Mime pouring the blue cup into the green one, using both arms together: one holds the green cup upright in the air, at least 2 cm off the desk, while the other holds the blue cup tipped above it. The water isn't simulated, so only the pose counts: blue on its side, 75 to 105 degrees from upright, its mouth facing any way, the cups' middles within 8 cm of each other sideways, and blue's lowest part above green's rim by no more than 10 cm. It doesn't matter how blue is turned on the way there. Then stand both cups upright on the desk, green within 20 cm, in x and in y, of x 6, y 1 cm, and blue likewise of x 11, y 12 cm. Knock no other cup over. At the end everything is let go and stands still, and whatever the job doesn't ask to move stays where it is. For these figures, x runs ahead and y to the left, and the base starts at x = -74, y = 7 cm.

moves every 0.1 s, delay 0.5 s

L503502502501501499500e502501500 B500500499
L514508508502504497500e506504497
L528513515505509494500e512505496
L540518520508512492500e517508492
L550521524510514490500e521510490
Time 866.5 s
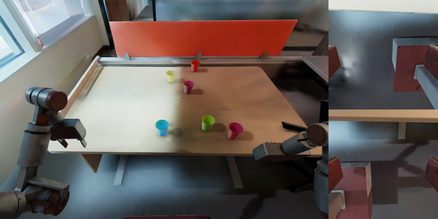C545 R609663335502597526600499499084e626649263 L395659353500600499600500500085e389637293 E500545

L560521528512517489500e525510489
L567519529514518488500e529510488
L572516529515518487500e531509486
L576512527517517488500e532509485
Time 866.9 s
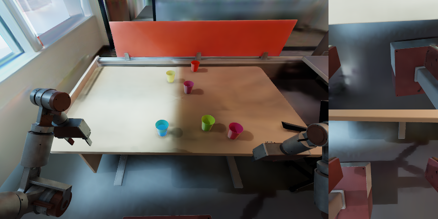C545 R609663335502597526600499499084e626649263 L402662358506600505599495490085e393638292 E500545

L577507526519516488500e532508483
L574503523519515489500e532506483
L570498520519512490500e531505484
L565493517518510490500e529503484
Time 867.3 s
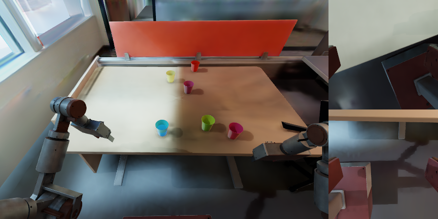C545 R609663335502597526600499499084e626649263 L428670372525595520591485461085e403642288 E500545

L556491514516508491500e526502486
L547490512514506493500e522501487
L538491509512504495500e518501489
L528492505509502496500e514501490
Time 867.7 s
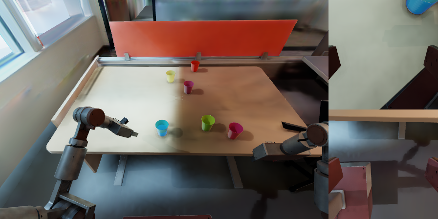C545 R609663335502597526600499499084e626649263 L459671384545581538575488436085e416644282 E500545

L516496502505501497500e509501493
L507500500e504501497
L503501499
L502501499
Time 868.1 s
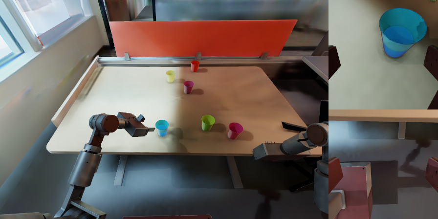C545 R609663335502597526600499499084e626649263 L481667391558565549566498425085e426645277 E500545

L502501498
hold
hold
hold
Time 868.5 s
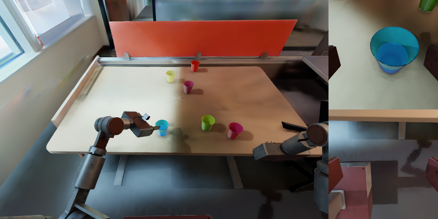C545 R609663335502597526600499499084e626649263 L487665392560560553565502424085e430645275 E500545

hold
R497501505501497500500e500500501
R490503518502490502500e501498506
R479505533503482504500e503496513
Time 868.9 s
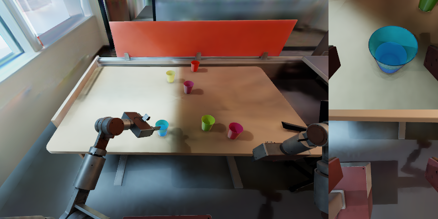C545 R609663335502597526600499499084e626649263 L487666392561560552565501424085e430645274 E500545

R470506546506475506500e504494518
R463505555509471507500e505492521
R459503559511471509500e505490525
R458501561512473510500e505488526
R462498560514476509500e506487526
R469495557515480509500e506487524
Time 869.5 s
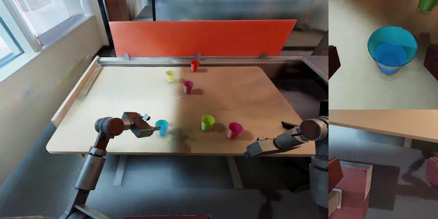C545 R602665345492595529598503520084e627648267 L487666392561560552565501424085e430645274 E500545

R479494552513486508500e505488521
R487494545512491506500e504489518
R493494534510494505500e504492512
R497496520505497503500e502495507
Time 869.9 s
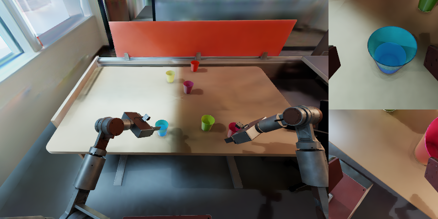C545 R584666370465587536579507561084e629644276 L487666392561560552565501424085e430645274 E500545

R499499508e501498503
R500500501
hold
hold
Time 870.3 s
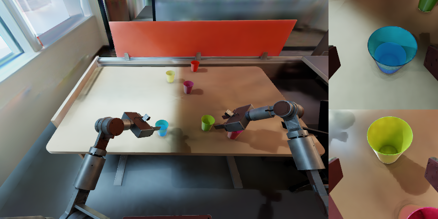C545 R575664391448574543565501576084e631639285 L487666392561560552565501424085e430645274 E500545

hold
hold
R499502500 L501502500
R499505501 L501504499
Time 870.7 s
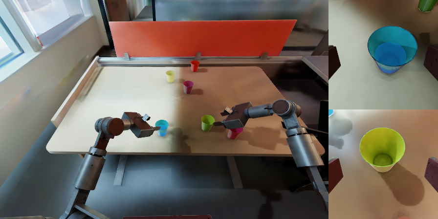C545 R575664395446572544563500577084e631638287 L487666392561560552565501424085e429645274 E500545

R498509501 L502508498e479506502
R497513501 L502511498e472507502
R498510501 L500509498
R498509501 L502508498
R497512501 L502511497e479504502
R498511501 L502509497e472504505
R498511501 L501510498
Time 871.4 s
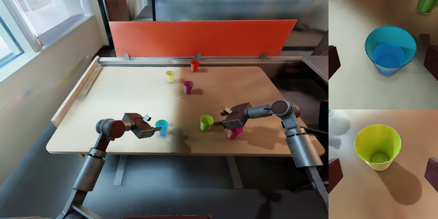C545 R575665395446572545563500577084e631638286 L488667392561559553565501424085e426646274 E500545

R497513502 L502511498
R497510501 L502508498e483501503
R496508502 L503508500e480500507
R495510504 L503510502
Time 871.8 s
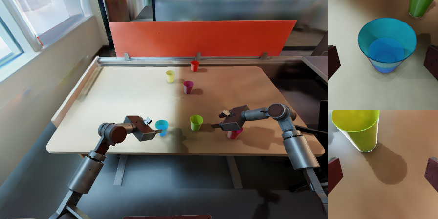C545 R573670396446572544563500577084e630639286 L489671391561559553565501424085e419648274 E500545

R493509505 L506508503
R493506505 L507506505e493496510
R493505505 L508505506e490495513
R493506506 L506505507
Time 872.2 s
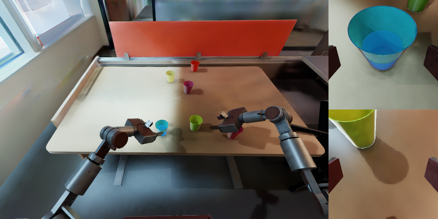C545 R572675397446572544563500577084e628640285 L490676390561559553565501424085e413649275 E500545

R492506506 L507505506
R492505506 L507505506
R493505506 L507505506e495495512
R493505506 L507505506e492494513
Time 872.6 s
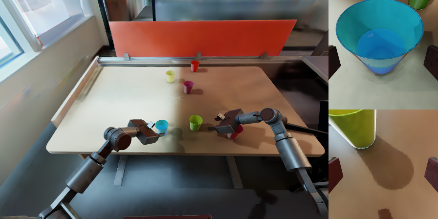C545 R570679398446572544563500577084e625640286 L493679391561559553565501424085e411648278 E500545

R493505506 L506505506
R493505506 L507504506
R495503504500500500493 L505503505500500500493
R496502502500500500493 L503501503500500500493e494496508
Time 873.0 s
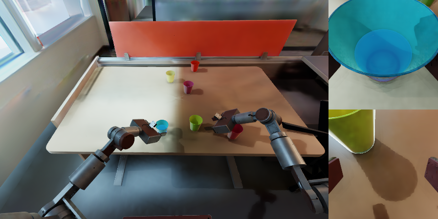C545 R566681401446572544563500577084e623640288 L496681394561559553565501424085e411646281 E500545

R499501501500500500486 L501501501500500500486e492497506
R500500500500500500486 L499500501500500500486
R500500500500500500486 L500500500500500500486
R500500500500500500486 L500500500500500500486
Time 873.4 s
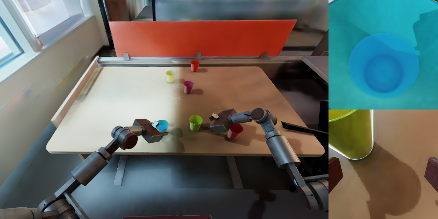C545 R564683403446572544563500577083e620639290 L498684396561560553565501424083e410644285 E500545

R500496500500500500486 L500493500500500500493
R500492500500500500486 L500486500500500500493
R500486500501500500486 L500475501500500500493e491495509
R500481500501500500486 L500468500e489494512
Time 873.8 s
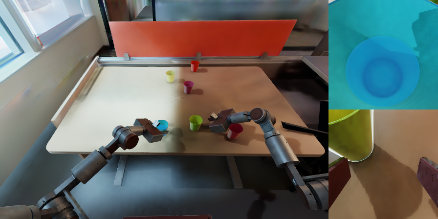C545 R563684404446572544563500577065e619639291 L499684397561559552565501424071e409643287 E500545

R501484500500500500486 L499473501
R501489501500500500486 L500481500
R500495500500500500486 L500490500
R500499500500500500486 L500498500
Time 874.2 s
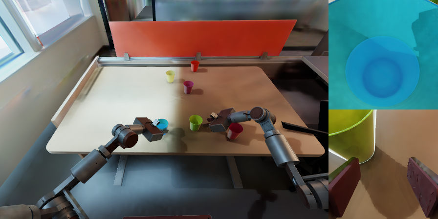C545 R562681403446572544563500578044e620639291 L499680396561560552565500424071e408643287 E500545

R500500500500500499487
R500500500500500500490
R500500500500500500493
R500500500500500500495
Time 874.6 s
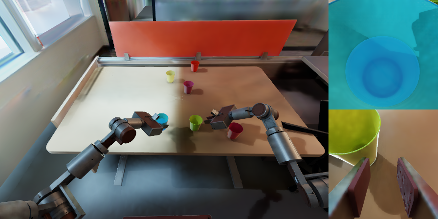C545 R562676403446572544563500578024e621638292 L499669397561559552565500424071e406641290 E500545

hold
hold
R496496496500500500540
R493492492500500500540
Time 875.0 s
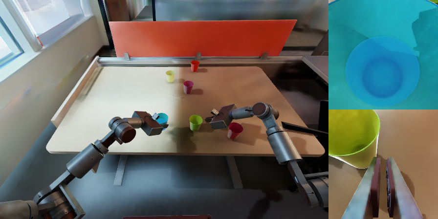C545 R562675403446572544563499578003e621638292 L499669397561560552565500424071e406641291 E500545

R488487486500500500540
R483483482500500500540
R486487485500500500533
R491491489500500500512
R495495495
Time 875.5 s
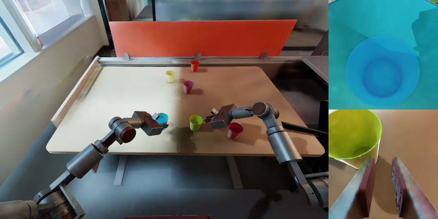C545 R561673403446571545563499578028e621638292 L499669397561560552565500424071e406641291 E500545

hold
hold
hold
R500503500
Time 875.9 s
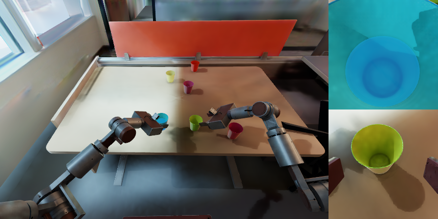C545 R556667397446571545564499577083e620640289 L499669397561560552565500424071e406641291 E500545

R500505500
R499509500
R498513501
R498510501
R498509500
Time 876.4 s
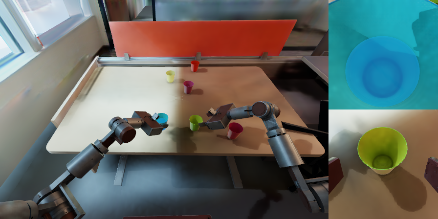C545 R555666396446571545564499577084e620640289 L499669397561560552565500424071e406641291 E500545

R498512500
R499511500
R497510502
R496511503
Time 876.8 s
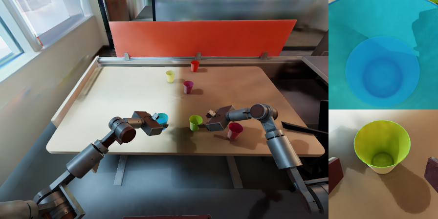C545 R555670396446571545564499577084e619641288 L499669397561560552565500424071e406641291 E500545

R495509503
R494506504
R494505505
R493505505
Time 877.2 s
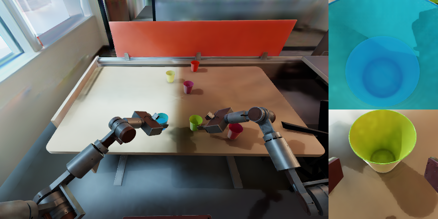C545 R554675397446571545564499577084e618641287 L499669397561560552565500424071e406641291 E500545

R493504506
R493505506
R494505505
R493504505
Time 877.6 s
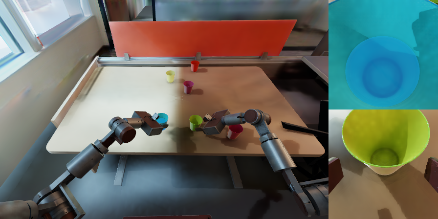C545 R552679398446571545564500577084e616642287 L499669397561560552565500424071e406641291 E500545

R493504506
R493505505
R494505505
R494504505
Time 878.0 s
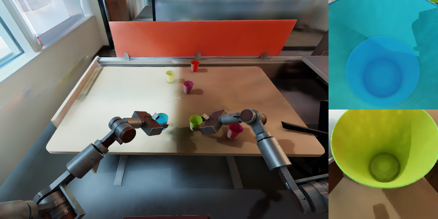C545 R549681400446571545564500577084e614641289 L499669397561560552565500424071e406641291 E500545

R495502504
R497502502
R499501501500500500493
R500500500500500499493
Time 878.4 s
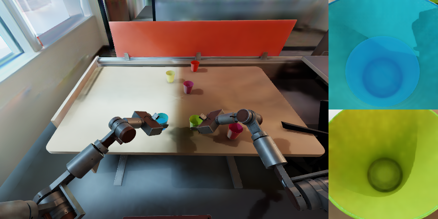C545 R547683402446571545564500577084e611640291 L499669397561560552565500424071e406641291 E500545

R500500500500500500486
R500500500500500500486
R500500500500500500486
R500500500500500500486
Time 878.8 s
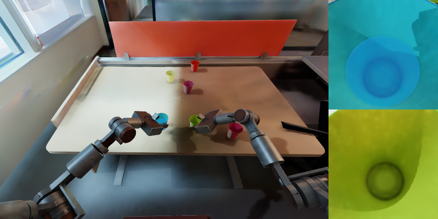C545 R545684403446571545564500577082e610640292 L499669397561560552565500424071e406641291 E500545

R500500500500500500493
R499500500500500500493
R500500500500500500493
hold
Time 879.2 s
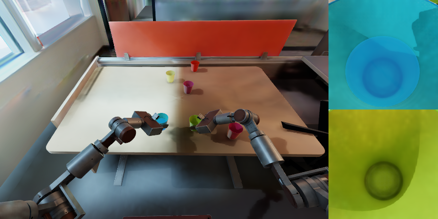C545 R545685403446572545564500577070e610640292 L499669397561560552565500424071e406641291 E500545

hold
hold
R500490500
R500481500
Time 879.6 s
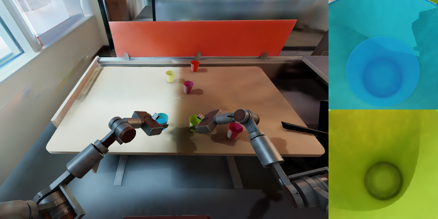C545 R545685403446572545564500577070e610640292 L499669397561560552565500424071e406641291 E500545

R500469501
R500460501
R500456501
R501456501
R501466501
R500476500
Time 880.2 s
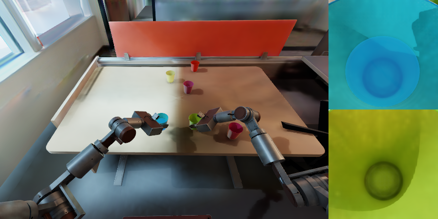C545 R544679403446572544563500577070e610639293 L499669397561560552565500424071e406641291 E500545

R500488500
R500497501
hold
hold
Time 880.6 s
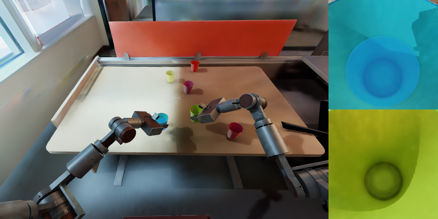C545 R544661403446572544563500577070e612635298 L499669397561560552565500424071e406641291 E500545

R485521499e490506495
R456559493e472516483
R450565487e469518480
R474532490e485509490
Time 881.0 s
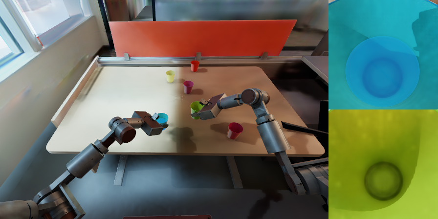C545 R544656403446572544563499578070e611634299 L499669397561560552565500424071e406641291 E500545

R495505498
hold
hold
hold
L506493504502501502490
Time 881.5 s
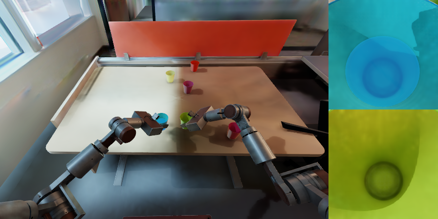C545 R530676400446572544563500577070e603639294 L499669397561560552565500424071e406641291 E500545

L511487507504502503490
L521475512507504506490
L529467515510505509490
L532461517511506509490e515473532
L532462517510506509490e513468535
L525468516511506510490
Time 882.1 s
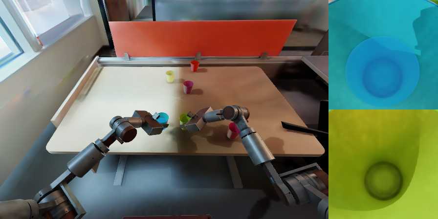C545 R530676400446572544563500577070e603639294 L500668398560560553564503423071e407639293 E500545

L521475512512506510490
L513485507512506510490
L507492504512506511490e499491509
L505496503512506511490e498493507
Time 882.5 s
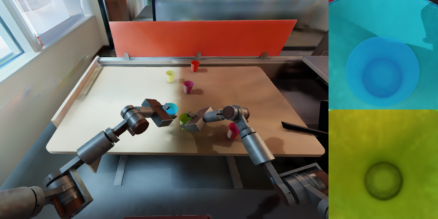C545 R530676400447572544563500577070e603639294 L512654404557560556557521420071e414631302 E500545

L504496503513507511490
L504496503512507511490
L504496504512506511490
L504496504512506511490e508503496
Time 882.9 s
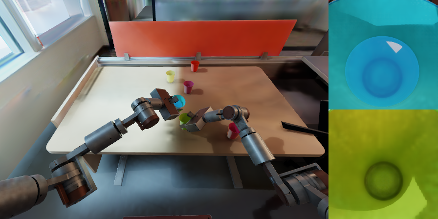C545 R530676400447572544563500577070e603639294 L520645408553558562544543421071e418623310 E500545

L505496502512507511490e509505494
L505497501512506510490
L505497503512506511490
L505496503512507511490
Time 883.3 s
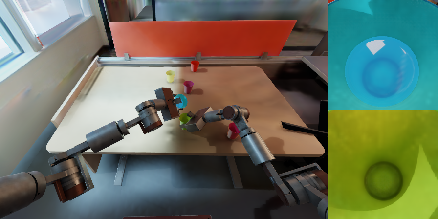C545 R530676400447572544563500577070e603639294 L522643409550555567527564428071e418620312 E500545

L504495503512507511490e507506493
L504496503512506511490e511509490
L506497501511506510490
L505497502512506511490
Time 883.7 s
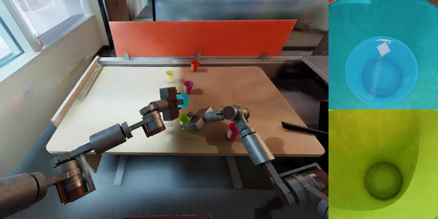C545 R530676400447572544563500577070e603639294 L524642411548550572508579440071e420621312 E500545

L504496503513506511490e505505495
L504496503512507511490e506507492
L506497502511506510490
L504498502509504508490
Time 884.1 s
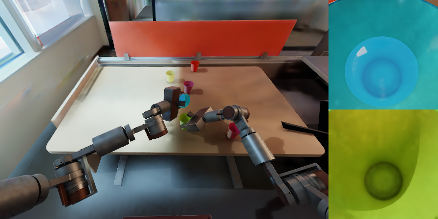C545 R530676400447572544563500577070e603639294 L526640412547545576488589455071e421622310 E500545

L502498501506503505490
L501499501503502502490e504505494
Le506506493
hold
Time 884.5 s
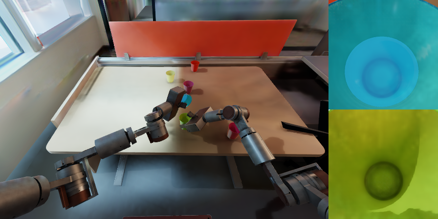C545 R530676400447572544563500577070e603639294 L528638413547538579468591475071e422623309 E500545

hold
hold
hold
hold
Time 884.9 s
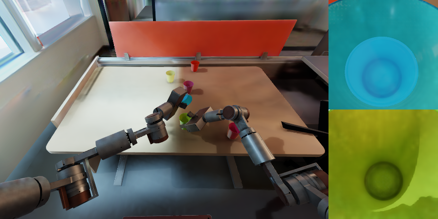C545 R530676400447572544563500577070e603639294 L528638414548536580461591483071e423623309 E500545

hold
L495504503496497497490e500500500
L481515510486491487490e498504496
L464530516474484475490e496510491
L453543516465478466490e495514487
L448550512460473460490e495515484
L449552506459471457490e496516483
L454549500462471458490e496516482
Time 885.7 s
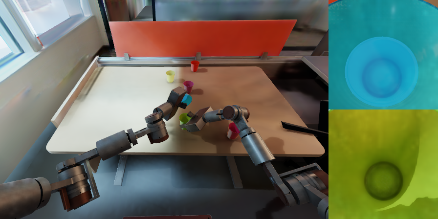C545 R530676400447572544563500577070e603639294 L527639415547537580467592477071e423624307 E500545

L462542496467474463490e497514483
L471532494474480471490e498510487
L483518496485488482490e499506492
L495506498495495494490e500502497
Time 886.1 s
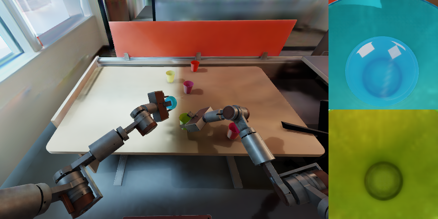C545 R530676400447572544563500577070e603639294 L506658421545553572532565431071e421630302 E500545

hold
hold
hold
hold
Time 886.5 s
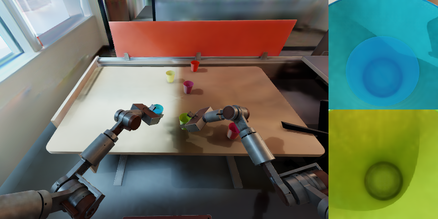C545 R530676400447572544563500577070e603639294 L490674420550559563575505434071e420635296 E500545

R500504500 L500503500
R500507500 L500507500
R499509500 L500509500e486499506
R500511500 L500511500e483498508
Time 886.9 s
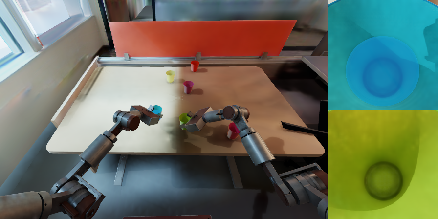C545 R530676400447572544563500577070e603639294 L490675419551559563577501437071e420636295 E500545

R500512500 L498513501
R499512500 L499512500
R500510499 L500510500
R500509499 L500508500e490497506
R500507500 L500506500e488497507
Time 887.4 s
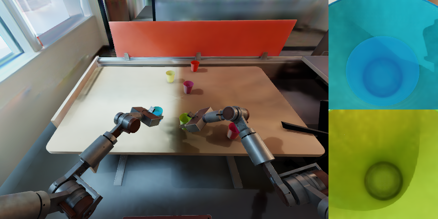C545 R530678401447572545564499577070e603639293 L490678419551559563577501437071e418636296 E500545

R500504500 L498504501
R500502500500500500515 L499502501500500500515
R500501500500500500515 L499501500500500500515
R500500500500500500506 L500500500500500500505
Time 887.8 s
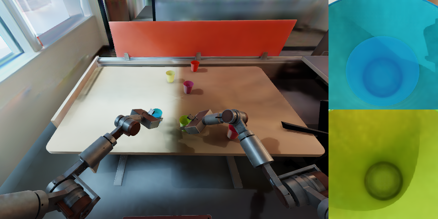C545 R530683401447572545564499577070e602640292 L490683419551559563577501437071e415635297 E500545

Le491497506
R503496497 L496497496e485500503
R507493493 L492492493
R513488489 L489488487
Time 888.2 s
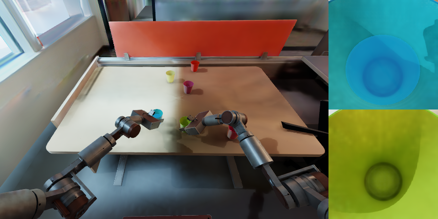C545 R530684401447572545564499577081e602640292 L490684419551559563577501437082e413634298 E500545

R517484486 L486485483
R518479486 L486481482
R518475487 L487476482
R517469487 L487471482
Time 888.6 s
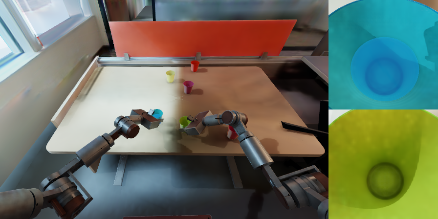C545 R530683400446572545563499577084e603641291 L489682419551559563577501437084e409635298 E500545

R517464487 L488467483e479500498
R513471491 L491473487e483498501
R510480494 L494481490
R505489497 L498491494
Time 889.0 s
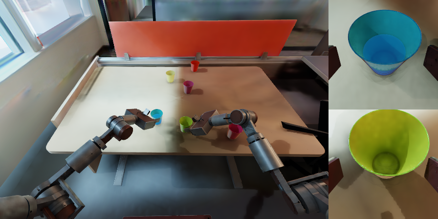C545 R537675394446572545563499577084e609642288 L483674412551559563577501437084e402638294 E500545

R502497500 L501500498
L502502498
L502501498
L502501498
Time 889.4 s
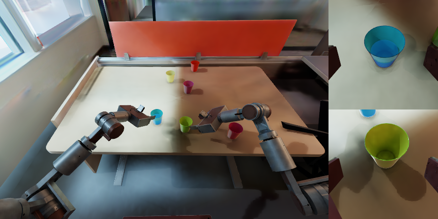C545 R543663389446572544563499577084e615642288 L478661406551559563577502437084e396639292 E500545

L502501498
L502500499
hold
hold
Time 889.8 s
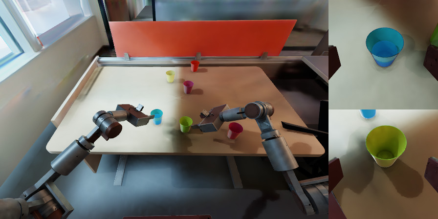C545 R544661388446572544563499577084e616641288 L477659406551559563577502437084e395639292 E500545

hold
hold
hold
hold
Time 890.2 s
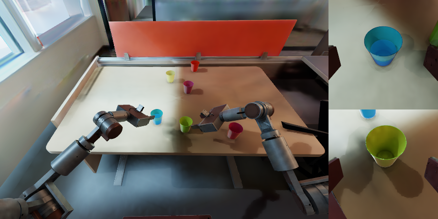C545 R544661388447572544563499577084e616641288 L478660405551559563577501437084e395639292 E500545

hold
hold
hold
hold
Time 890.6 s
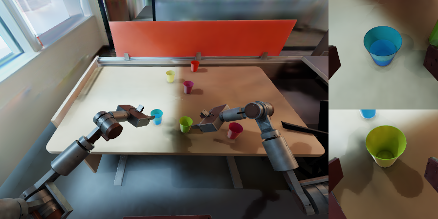C545 R544661388447572544563499577084e616641288 L478660405551559563577501437084e395639292 E500545

hold
hold
hold
hold
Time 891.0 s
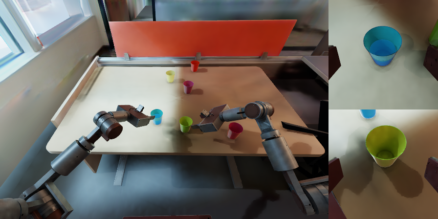C545 R544661388447572544563499577084e616641288 L478660405551559563577501437084e395639292 E500545

done
